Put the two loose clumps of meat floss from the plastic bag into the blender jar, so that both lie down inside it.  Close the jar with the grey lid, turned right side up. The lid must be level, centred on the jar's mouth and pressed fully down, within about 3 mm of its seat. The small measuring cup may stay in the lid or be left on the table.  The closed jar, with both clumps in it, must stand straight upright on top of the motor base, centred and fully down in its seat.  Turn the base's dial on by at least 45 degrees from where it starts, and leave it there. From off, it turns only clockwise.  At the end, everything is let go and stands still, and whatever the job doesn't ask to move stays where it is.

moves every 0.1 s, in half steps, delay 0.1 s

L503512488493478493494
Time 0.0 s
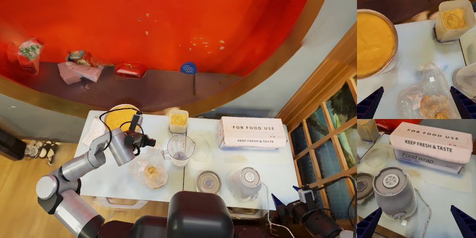C561 R615726297477560577595498530104e599643199 L460728359514583554597499476103e399689294

L507522475489456487494
L514532462484442484488
L515536456482432480491e523492524
L517538454481430478487e520486520
L513536456482430480491
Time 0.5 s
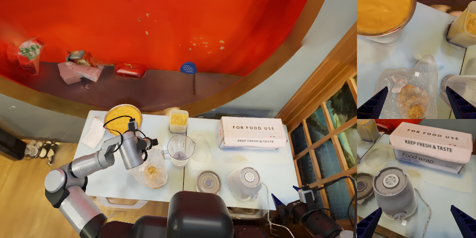C561 R615726297477560577595498530104e599643199 L462737350500590545592482535086e403691298

L515540454480430478487
L515540454480428478490e515500512
L513542454478426478486e507492505
L512538459480428480491
L513538456480428478487
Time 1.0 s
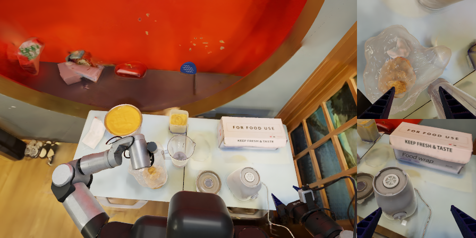C561 R615726297477560577595498530104e599643199 L466747338496597525543479588065e406692301

L513542452477426476491
L513540454480428478487e480494484
L513538456480430478491e476486481
L507528469486448485492
L505522475489466489500
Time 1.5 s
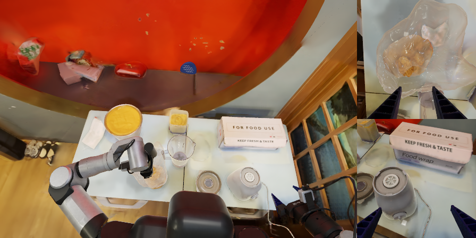C561 R615726297477560577595498530104e599643199 L470757327505600507478494597047e404694298

L504510485495484494500
L500502496
hold
hold
hold
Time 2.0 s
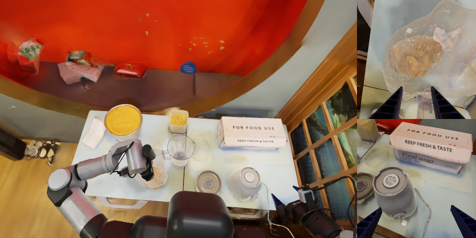C561 R615726297477560577595498530104e599643199 L470758325507600505471497596045e403696297

hold
L508522495
L515544490
L514560484
L513560489
L509560491
L506558495
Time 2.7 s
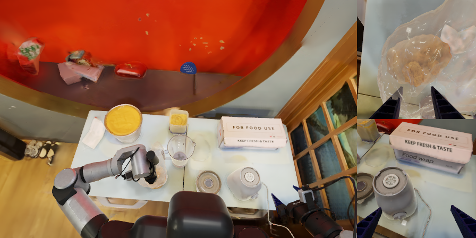C561 R615726297477560577595498530104e599643199 L473771324508600506472496596045e404702297

L502550498
L502542498
L500524498
L500508496
hold
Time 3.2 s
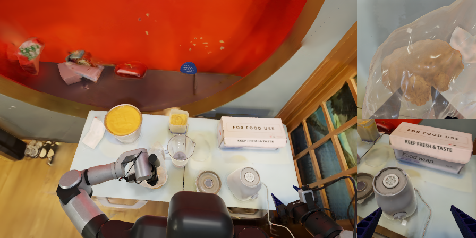C561 R615726297477560577595498530104e599643199 L474779324507600506472497596045e405706296

hold
L500502500500500500460
L500502500500500500460
L500502500498500500470
L500500500498500500471
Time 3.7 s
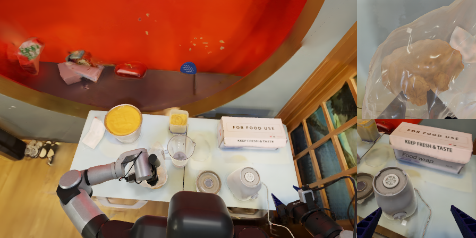C561 R615726297477560577595498530104e599643199 L474779324507600505472497596030e405705296

L496468498500500500471
L496436496
L496398500
L494378499
L497370506
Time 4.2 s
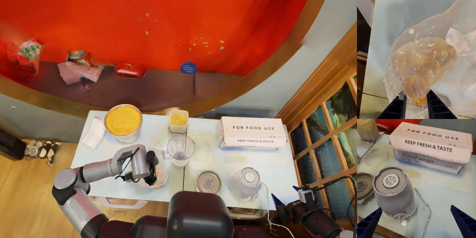C561 R615726297477560577595498530104e599643199 L472761322507600503471499596030e405697298

L501372506
L516386518502500502490e523422526
L530402531e538424534
L549426545500496502490
L566442551498496502490
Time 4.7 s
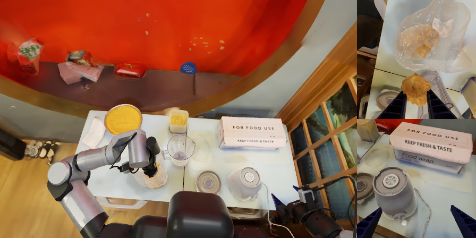C561 R615726297477560577595498530104e599643199 L479734328505600504470498596030e416680306

L585462563496496504490
L597474576496496504490e618454546
L596484572494496505490e618448531
L588482573497492506490
L566488553498494504490
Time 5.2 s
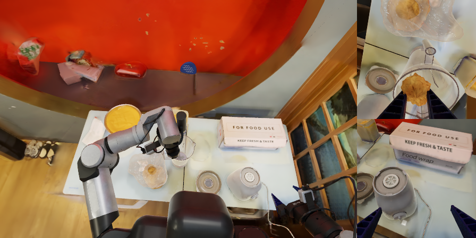C561 R615726297477560577595498530104e599643199 L503728345501600500468500595030e439673315

L544490537
L520494518e532476497
L507496505e510480495
L496496504
hold
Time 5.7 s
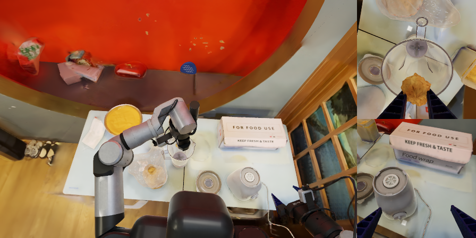C561 R615726297477560577595498530104e599643199 L507728349500600500467500594030e449671316

hold
L500524500
L500552500
L496576498
L498582496e492524503
L498582496e494524503
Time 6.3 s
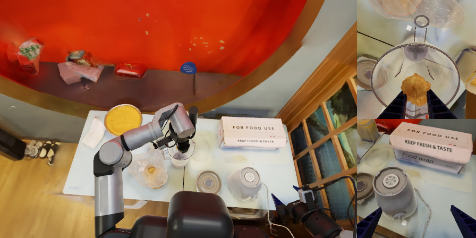C561 R615726297477560577595498530104e599643199 L507741349501600501467500594030e448675316

L496580498
L500566496
L499554494
L500528498
L500510496
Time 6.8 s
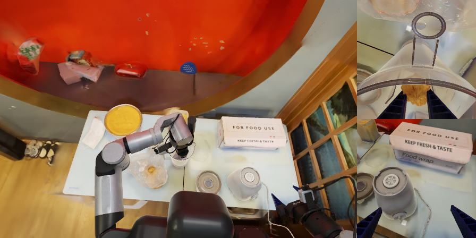C561 R615726297477560577595498530104e599643199 L506755349500600500467500594030e447681317

hold
hold
L502500498498500500514
L502500498498500500513
L502500500500500500510
hold
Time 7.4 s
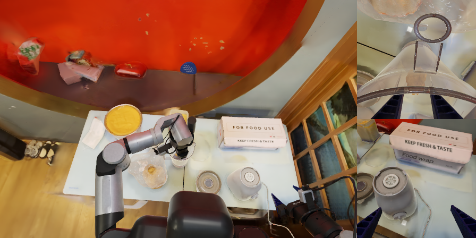C561 R615726297477560577595498530104e599643199 L506755349500600500467500594041e447681317

hold
hold
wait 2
L500470500
L500440500
L500402504
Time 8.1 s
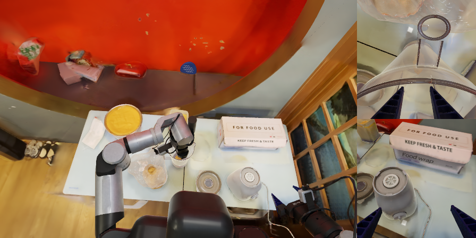C561 R615726297477560577595498530104e599643199 L507749348500600500467500594041e446678317

L500382504
L484390498502498498500
L464410488
L424456468502494496500e407460476
L396492453503492494500e365474462
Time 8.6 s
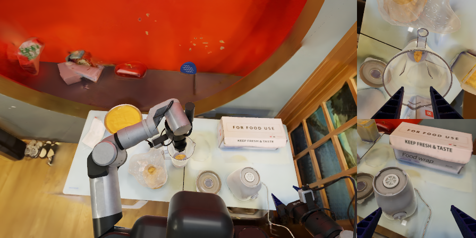C561 R615726297477560577595498530104e599643199 L499726345503600500464501593041e438667312

L371516444502492498500
L374522437502494496500
L394534447502494496494
L411546455500494496494
L440568470
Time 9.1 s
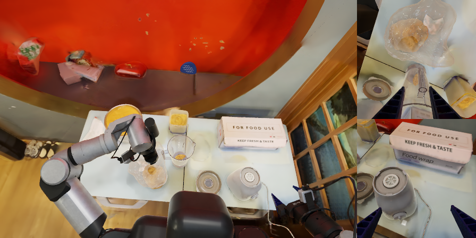C561 R615726297477560577595498530104e599643199 L470732333508600503457501590036e409666300

L464586482500498498500
L487602487
L497608492
L503584494
L501560492
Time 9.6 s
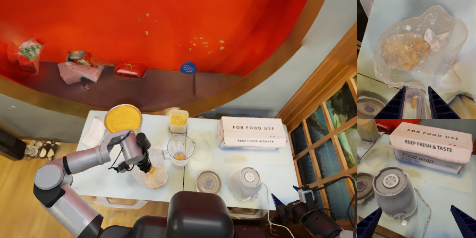C561 R615726297477560577595498530104e599643199 L467755331509600504457501590036e402672296

L500528498
L498512496
hold
L498502498
L498502498
L498502498
L498502498
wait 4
L502524500500496500500
L504546502500490500500
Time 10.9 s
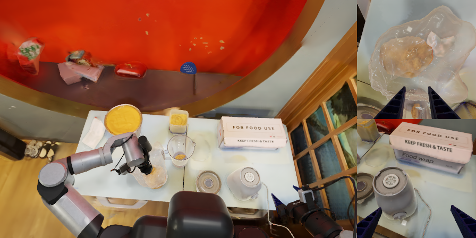C561 R615726297477560577595498530104e599643199 L467760332508600504455500589036e403676297

L504558498498492500500
L504560500498494500500
L504558500
L504554500
L504546502
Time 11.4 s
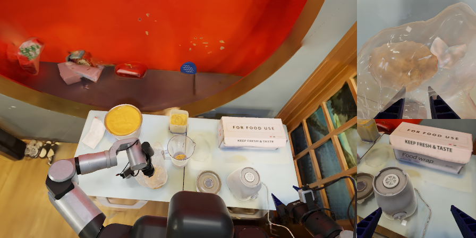C561 R615726297477560577595498530104e599643199 L468776332508600503451501587036e404683300

L504540500
L502522500
L502506500
hold
hold
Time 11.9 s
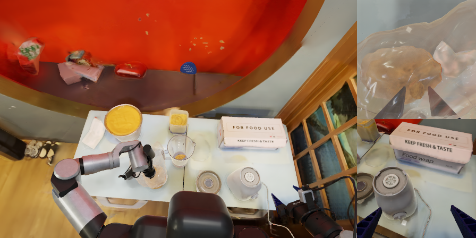C561 R615726297477560577595498530104e599642199 L468779332508600503451501587036e405685301

L500500500
hold
L500498500500500500464
L500498500500500500464
R483478510498496500492 L500498500500500500479
R464454518496492498492 L500498500500500500487
R445430528494488499483 L498468498500500500487
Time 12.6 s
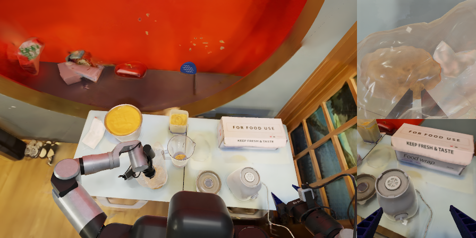C561 R611722299475561575595498532097e597640201 L468779332508600503451502587014e405684300

R433416535492486499487 L496436498500500500487
R432420538492484497480e475472513 L496398504
R432428538494484497486e489486511 L494376501
R429438546495480494481 L496368504
R427452550491480495487 L501370506
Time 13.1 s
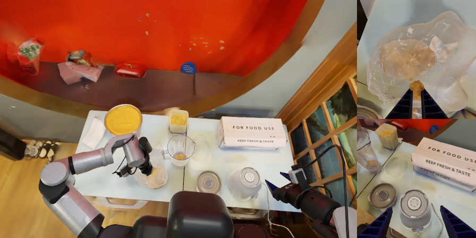C561 R594703309467566567590500544067e597637207 L466754330508600501450503587014e404674298

R420470557488478497485 L520388514504504502490
R408462580491474495491e690658602 L535402522504504502490
R393470606493468493488e658622676 L560424530500508502490
R380478620493466491492e607576722 L577440540500510504490
R381496608491466493488e542534717 L602462545500512504490
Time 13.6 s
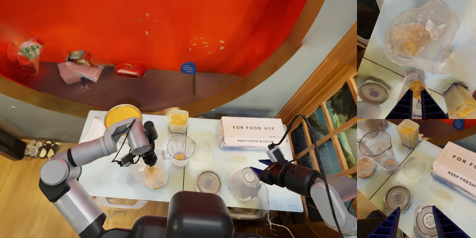C561 R572701325455575549578506562046e619654228 L477732335505600501456501590014e415666303

R401514585488470497491 L614474552500512504490
R415522574486474498488 L612484550499512506490
R419522571488476499492 L604484549499510506490
R442514555492484499493 L577488538498506504490
R464510536494490499500 L551490529500502502490
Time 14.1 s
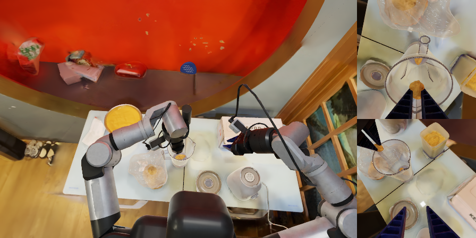C561 R550706343448580529562512577030e618659267 L504728347500600500466500594014e442665314

R484502518 L522496516
R497502506e494490503 L507498505e510488497
Re498488496 Le502490496
L498498502
hold
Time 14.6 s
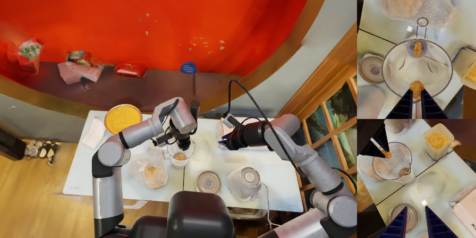C561 R548707346447581527560513579029e615658273 L507727348500600500466500594014e449664314

hold
hold
hold
hold
hold
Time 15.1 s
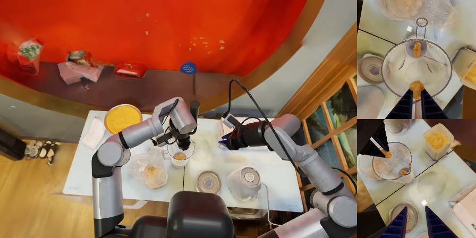C561 R548707346447581527560513579029e615658273 L507727349500600500466500594014e449665314

hold
L500526500
L500554500
L496576498
L498582498
L498584498
L498582496
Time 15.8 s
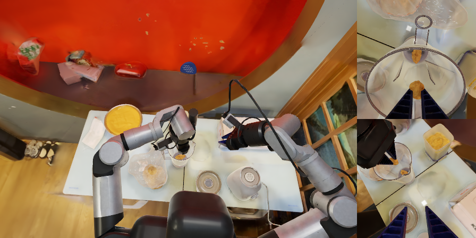C561 R548707346447580527560513579029e615658273 L507744349500600501466499594014e447672316

L498566496
L500552496
L500528498
L498512498
hold
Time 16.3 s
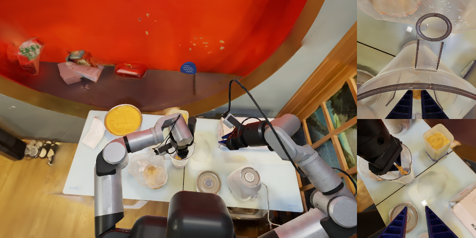C561 R548706346447580527560513579029e615658273 L507755349500600500466500594014e447677317

hold
L500502500500502500514
L500502500500502500514
L500500500500500500511
hold
hold
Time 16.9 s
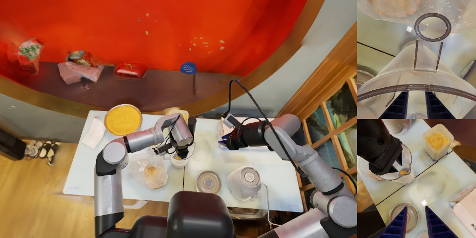C561 R548706346447580527560513579029e615658273 L507755349500600500466500594027e447677317

hold
hold
hold
hold
L500470500
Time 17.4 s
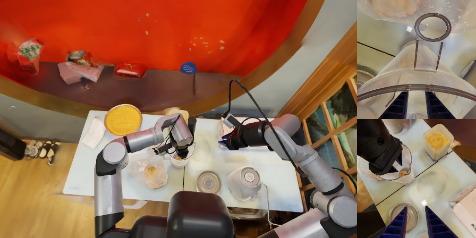C561 R548706346447580527560513579029e615658273 L507755349500600500466500594027e447676316

L500440500
L502400504
L502380504
Re495480492 L493392495504504498500
Re495478492 L480416482506508497500
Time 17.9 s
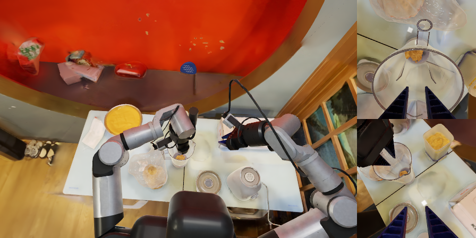C561 R548706346447580527560513579029e614658274 L506732348500600500467500595027e443668314

R479518510 L451470453511520495508
R454534521 L432512429517528492508
R440548521 L416540411515532494511
R440552525 L417540406515536494508
R438556525 L420538412516534496510
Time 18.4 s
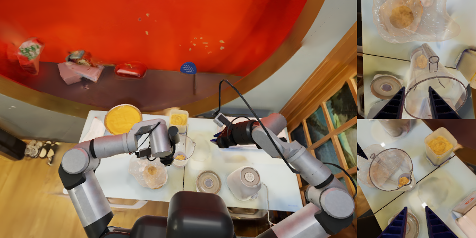C561 R537714351447580528560513579029e610658280 L488733332508599513490488599041e419664305

R438556525 L425538418516530496506
R446556524 L445528438511522495506
R454556523 L463520456506516497500
R468552520 L484508480504508500500
R475548515 L495502492
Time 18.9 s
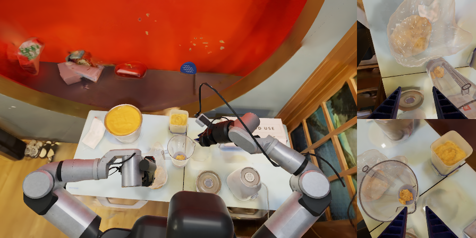C561 R522728357446580527560513579029e602662290 L475739318514597521507478597050e400664291

R491528509
R502512502
R508502501
R508504501
R506504501
R506504501
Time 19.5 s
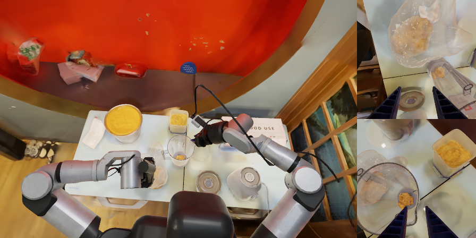C561 R521731358447580527560513579029e600663293 L476739318514597521507478597050e399664290

hold
hold
hold
hold
hold
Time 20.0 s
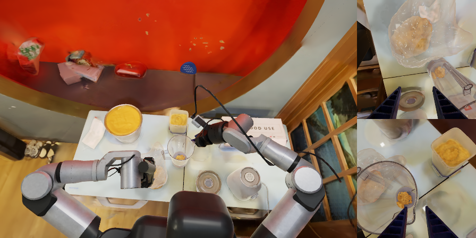C561 R521731358447580527560513579029e599663293 L476739318514597521507478597050e399664290

R489516505
R479534510
R475544513
R477544515
R477540513
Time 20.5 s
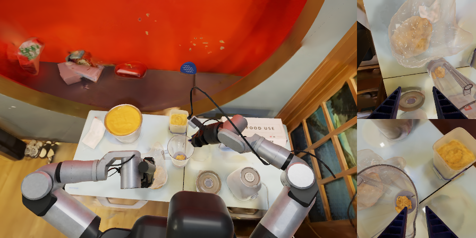C561 R516738361447580527560513579029e596665296 L476739318514597521507478597050e399664290

R481538510
R490522505
R498508502
hold
hold
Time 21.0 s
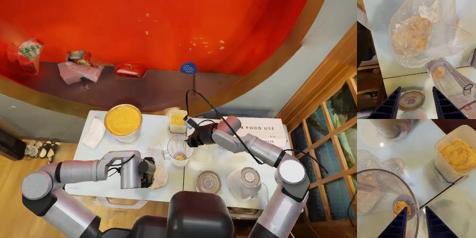C561 R514742362447580527560513579029e593667298 L476739318514597521507478597050e399664290

hold
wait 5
R500500500500500500472
R500500500500500500472
R500500500500500500485
R500500500500500500495
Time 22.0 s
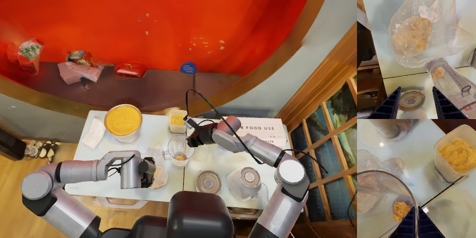C561 R514743362447580527560513579006e593667298 L476739318514597521507478597050e399664290

R500500500500500500495
R500500500500500500495
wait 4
R500470500
R500440500
R502408504
R508398503
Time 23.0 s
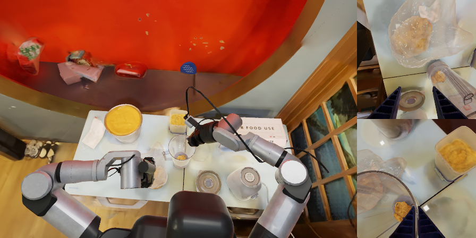C561 R515734361448581526560513579006e594664296 L476739318514597521507478597050e399664290

R532400497502506502495
R549400491502508504495
R572406480502510502495
R582408475502510502495
R588414472500512502495 L539508524510518495500
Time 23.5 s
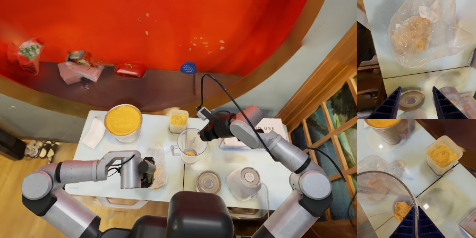C561 R530712357450581530566514574006e602655286 L476739318514597521507478597050e401666292

R589420470500512502495 L575516546519536492500
R593434466502512502495 L597538538523546489500
R595442464502512502495 L608552528525552487500
R600460459500512500495 L607568506525554489500
R602470457500514502495 L600576495527552489500
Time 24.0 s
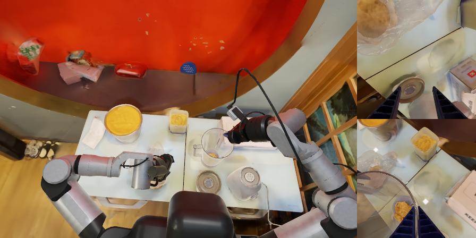C561 R556697347454582534574515566006e614653269 L502748328536587534542453578050e409676302

R605484452500514502495 L591582468525554489500
R607492450500512502495 L582582455525554489500
R611498448500514500495 L570572438525554489500e514594500
R611500448500516500495 L561562429525554489500e509588493
R603500453500514500495 L556542420523554489500
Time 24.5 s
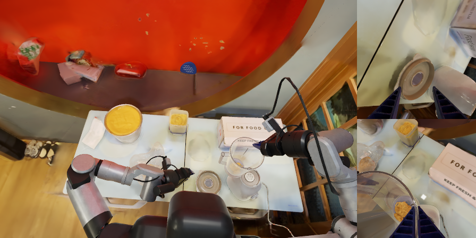C561 R585696334458582539582515556006e623656250 L524764317562572530565431532050e415694307

R598500455498512502495 L549528416525552489500
R571498468500510502495 L537514436521542492505
R548496481500508502495 L525512451513530495505
R521496492 L514506480508514497500
R506496497 L501506492
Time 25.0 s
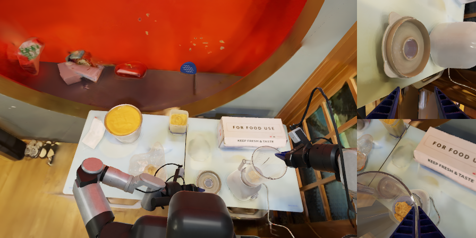C561 R602697326461582541585516550006e625658240 L533767302576563518564424497054e417703306

L498504498
R498496500 L498504500
R498496502 L498504498
R498496502 L498504498
R500496500
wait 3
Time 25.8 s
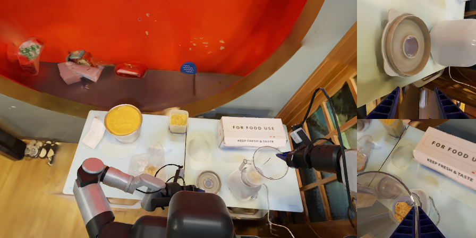C561 R602696326461582542585516550006e625659239 L533768302575563518565424498054e418703306

hold
R498506502502500500495
R498514502506500499495
R500522498
R500524496502500500495
R500522498
R500522498
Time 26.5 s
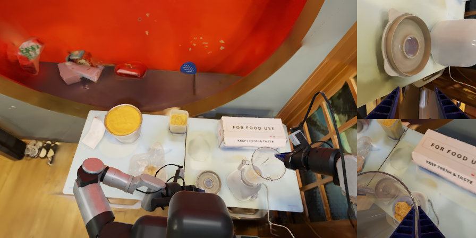C561 R601700327461580545585514550006e625660236 L533768302575563518565424498054e418703306

R500522500
R500522500
R502516500
R500514496
R500508496
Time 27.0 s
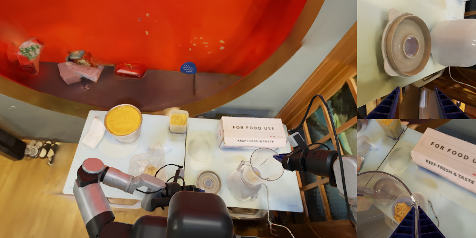C561 R601703327461580545585514550006e625660235 L533768302575563518565424498054e417706305

R500506498
R500506498
R500506498
R500506498
R500506498
R500504498498498498523 L502524502502490496500
R500504498498498498523 L502548504503480492500
R502502498500500500517 L504556496499480490500
L506550499499482492500
L517536506500488496500
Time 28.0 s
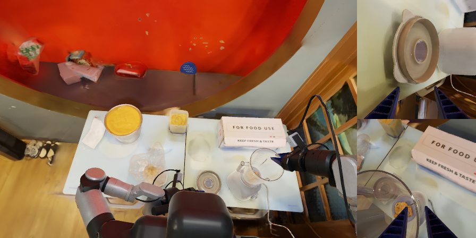C561 R601703327461581544585514550028e625660235 L534778303576558530560420504054e417718299

L527526511
L532516517
L530516515
L519506510
L507498505
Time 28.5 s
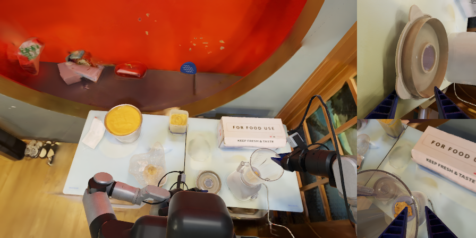C561 R601703327461580544585514550028e625660235 L540783305575558531559420505054e422725296

L502496504
L502496504
L502496504e499506494
L502496502e497506494
hold
hold
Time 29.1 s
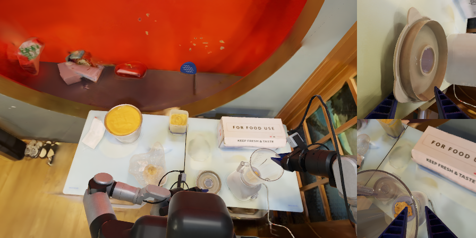C561 R601703326461580544585514550028e625660235 L540783306575558532559420505054e422726296

hold
L502500500500500500460
L502500500500500500460
L500500500500500500460
L494506501498498502471
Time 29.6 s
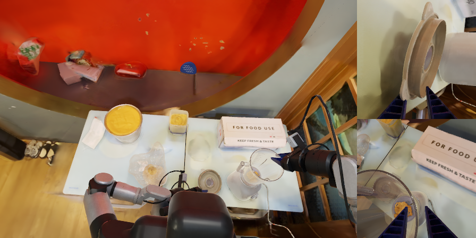C561 R601703326461580544585514550028e625660235 L541782306576557531559419505029e423726296

L494506501498498502472
L496506500498500500472
R513476489502496500500 L496506500
R523452475504494500500 L494508503
R519438476506494499500 L487480511504502504490
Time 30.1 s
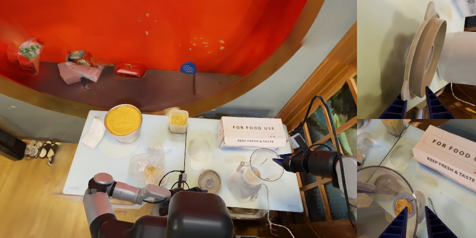C561 R604698323459580544584513553028e625660235 L540781306576557530559419505027e421722298

R510438477506492499500 L478452519509504507490
R475446493508488499505 L479426526525512507475
R447460508506488499505 L487410526537522504476
R423468514506486499508 L487404532557532506476
R415470517506486499506 L488400538577540506476
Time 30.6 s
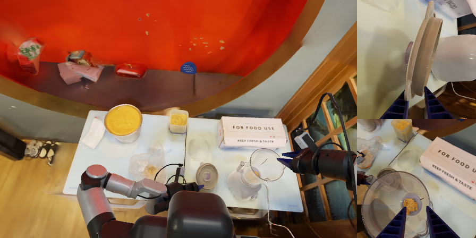C561 R596687322456578544579510561034e625658237 L535765313577553535563427474024e416711302

R412468520508484499508 L490398539587544507490e462440498
R412468520508484499506 L488400540591546508490e459440490
R413468517508486499508 L491394543595544508490
R411468518508486499505 L491394545597540507490
R412468520508486499507 L493394545597534507490
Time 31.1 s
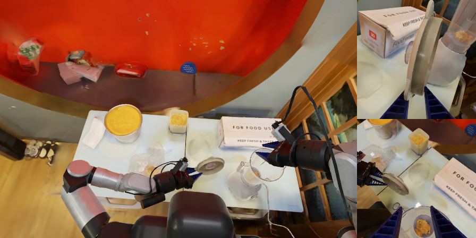C561 R573679327450575543570506571046e623655246 L531739324589527537541486410024e407696300

R414468519508484497506 L491392551599528505490
R413468517508484497508 L493390549599522501490e471510471
R414468519508486499506e472464537 L493394551597516500490
R431474516506490499506e472464523 L494390555598510495490
R449480512504494500500 L494388557600506491490
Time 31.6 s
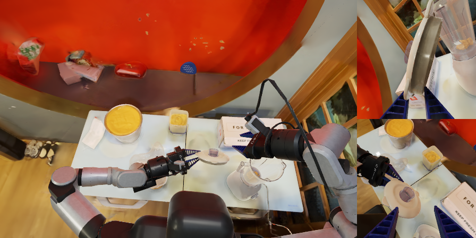C561 R552671331446574541561501580057e618649256 L530711335596497529523566429024e401695296

R473488507 L492390559599502489490e516494520
R492496503 L494376559616504489490
L501390542602508493490e533450545
L503420526576508498490e530462535
L504464514532502501490
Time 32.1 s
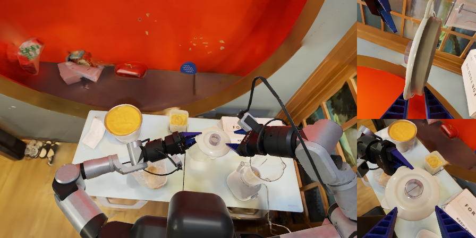C561 R548670332445573541560500580058e616647258 L528689347595474516528595487024e405695299

L502492504506500499490
L504498498
L504496498
hold
hold
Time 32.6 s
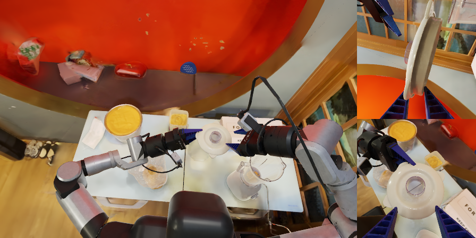C561 R548670332445573541560500580058e616647259 L529689347595473516529595489024e406693300

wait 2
R483524512
R466546524
R462560524
R464556522
R470548519
R476542517
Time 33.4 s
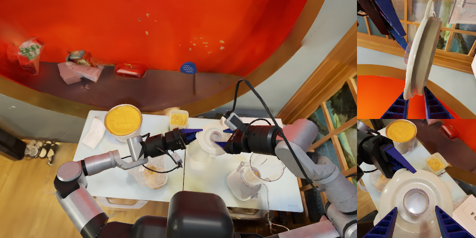C561 R539681339445573541560500580058e615647262 L529688347595473516529595489024e406693300

R489524509
R498510500
hold
hold
R500502500500498500460
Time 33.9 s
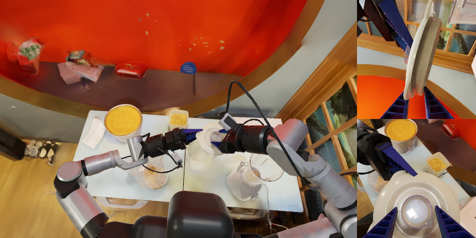C561 R538684340445573541560500580058e614647264 L529688347595473516529595489024e406693300

R500502500500498500460
R500500500500500500460
R500500500500500500460
R500500500502500500460
R500500500502500500460
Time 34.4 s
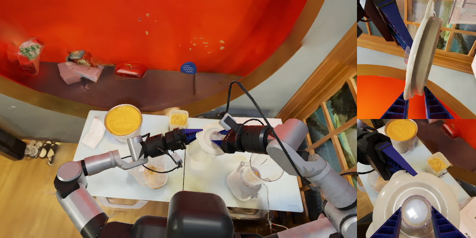C561 R538684340445573541559500580043e614647264 L529688347595473516529595489024e406693300

hold
hold
L498500500500500500527
L498500500500500500527
L500502500500500502521
hold
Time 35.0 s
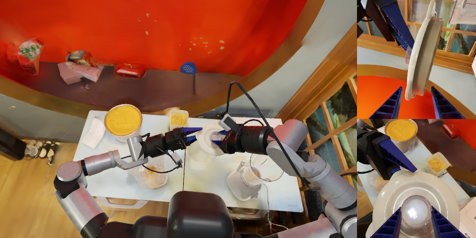C561 R538685340445573541559500581043e614647264 L529688347595473515529595489049e406693300

hold
hold
hold
L475502497
L453500493
L437502491
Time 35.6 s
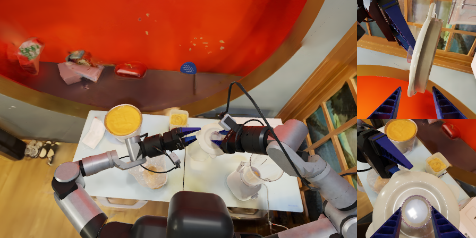C561 R538684340445573541559500580043e615648263 L522688346595474515528595489049e402690297

L430504487
R529498487500504498490 L443504492
R559498473498508498490 L459504494
R583498465500512500490 L481504496
R590500458500514500490 L494504499
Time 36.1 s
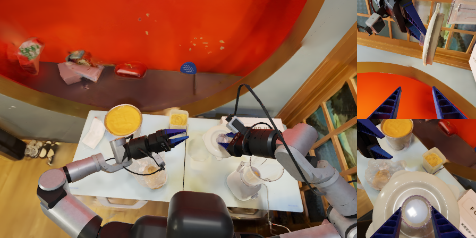C561 R549684335448573544564500577043e618650256 L512688344595474516528595489049e396685291

R592500456500514498490
R592498456500514498490
R590500458500514500490
R588500460500514500490
R586502460500512498490
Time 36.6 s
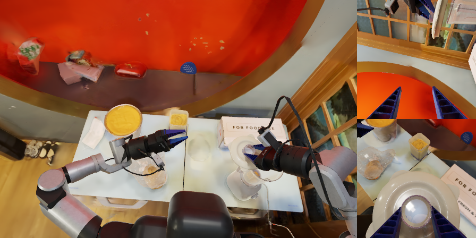C561 R575685323456574550574499567043e625659238 L512688344595474515528595489049e396685291

R586502462500512498490
R569502470500512500490
R552502478500508500490
R527502487
R508500497
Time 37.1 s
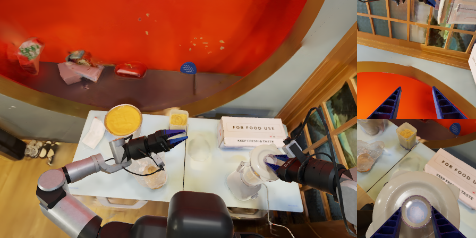C561 R589685317460575553579499561043e626664229 L512688344595474515528595489049e396685291

hold
hold
R500508500
R500516500
R500520498
R500520498
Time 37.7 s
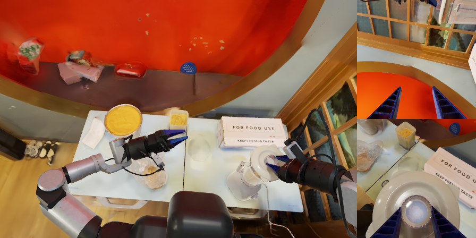C561 R589688317460575553579499561043e626665228 L512688344595474515528595489049e396685291

R500520500
R502520500e496496480
R502520498e494494481
R500522498
R500516496
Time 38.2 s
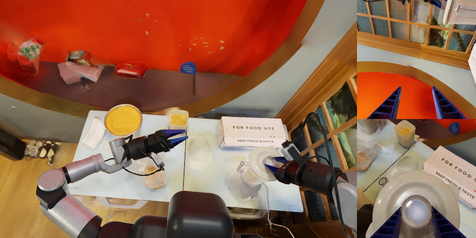C561 R589692317460574554579499561043e625665225 L512688344595474515528595489049e396685291

R500510496
R500510496
R500508496
R500508496
R500510496
R500510496
R500508496
R500508496498500500518
R500508496498500500518
R500508496498500500515
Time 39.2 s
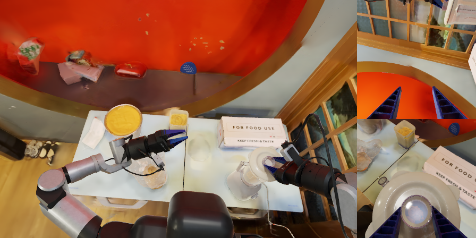C561 R589692317459574554579499561057e625665224 L512688344595474515528595489049e396685291

R500506498
R500504498
R500504498
R502504498
R512482485
R523460469
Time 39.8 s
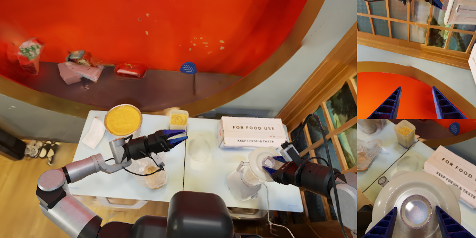C561 R590692316460575552579500561059e625666222 L512688344595474515528595489049e396685291

R531454452495518509494
R537466438490534517494
R542484423484546522485
R543498415479556526488
R538524423476554523484
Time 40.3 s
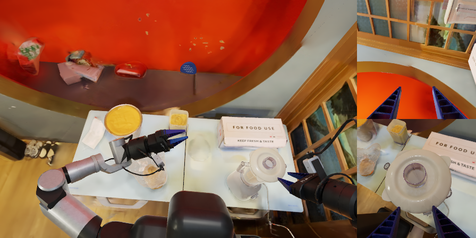C561 R599686298465576555593520531044e620666211 L512688344595474515528595489049e396685291

R531542438476550521489
R518574460476544517489
R512596477477538511494e453470453
R504614483475534509492e456456467
R504624485473534509494
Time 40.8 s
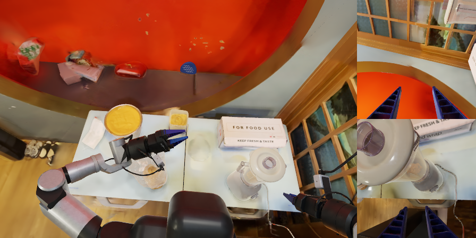C561 R605706288476583550593535487027e611662197 L512688344595474515528595489049e396685291

R501626490477524507494
R499624492483518506500
R496622496487512505500
R494620497489506505500e520482536
R494612499492500505500e525484544
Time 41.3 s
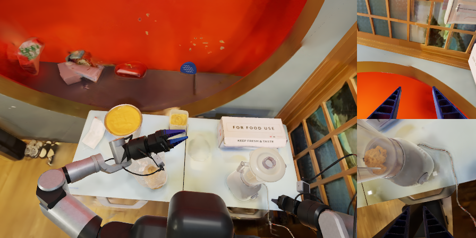C561 R605739287479589540588535467021e611658200 L512688344595474515528595489049e396685291

R496606496494498503500
R496578498
R496552500496500502500
R500524502
R502506502
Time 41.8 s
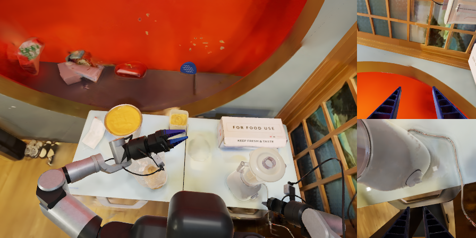C561 R604757287477590536587536467021e616657209 L512688344595474515528595489049e396685291

R502498504
R502498504
R502498504
R502498504
R502498504
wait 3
R495520511
R492540521
R490546517
R491542513
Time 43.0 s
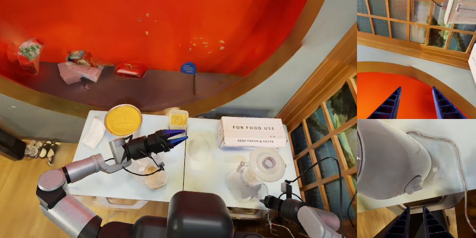C561 R604762291477590538587536467021e619657215 L512688344595474515528595489049e396685291

R491536509
R493532507
R499522506
R505514506
R509506505497516506500
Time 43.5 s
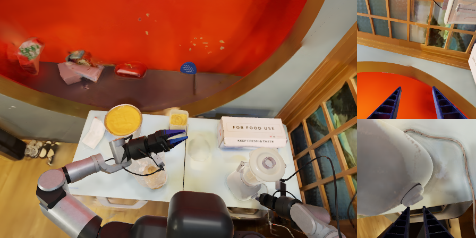C561 R603769293477590537586536465021e623659222 L512688344595474515528595489049e396685291

R509500505493532513500
R513500507492540517500
R515502508490544517500
R515506508491538513500
R515510508493532511500
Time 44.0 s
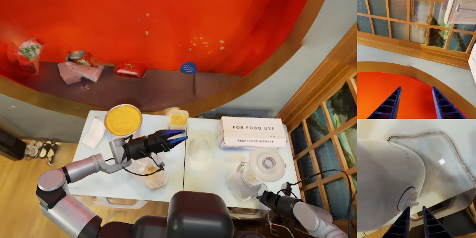C561 R604770294477590537565542437021e623659223 L512688344595474515528595489049e396685291

R511506507497518506500
R507502505
hold
hold
hold
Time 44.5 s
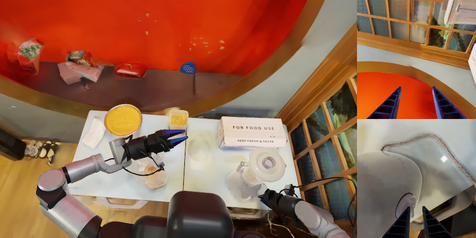C561 R606770295477590537558543431021e622659222 L512688344595474515528595489049e396685291

R503474488
R505446475
R499438470
R491442471
R492468483
R498490496
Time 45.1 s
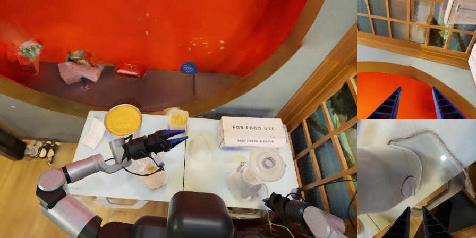C561 R606758289477590537559543431021e618656212 L512688344595474515528595489049e396685291

hold
hold
hold
hold
hold
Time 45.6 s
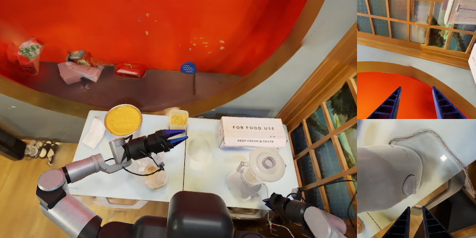C561 R606758289477590537559543431021e617656211 L512688344595474515528595489049e396685291

hold
hold
hold
hold
hold
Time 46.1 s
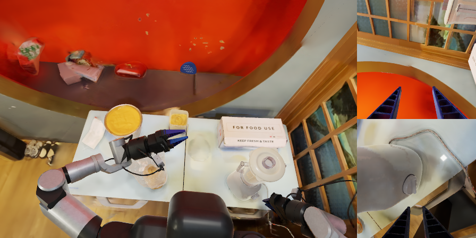C561 R606758289477590537559543431021e617656211 L512688344595474515528595489049e396685291

hold
hold
hold
hold
hold
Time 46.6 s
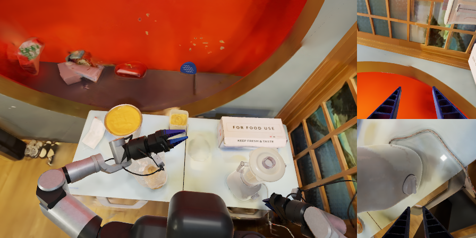C561 R606758289477590537559543431021e617656211 L512688344595474515528595489049e396685291

done
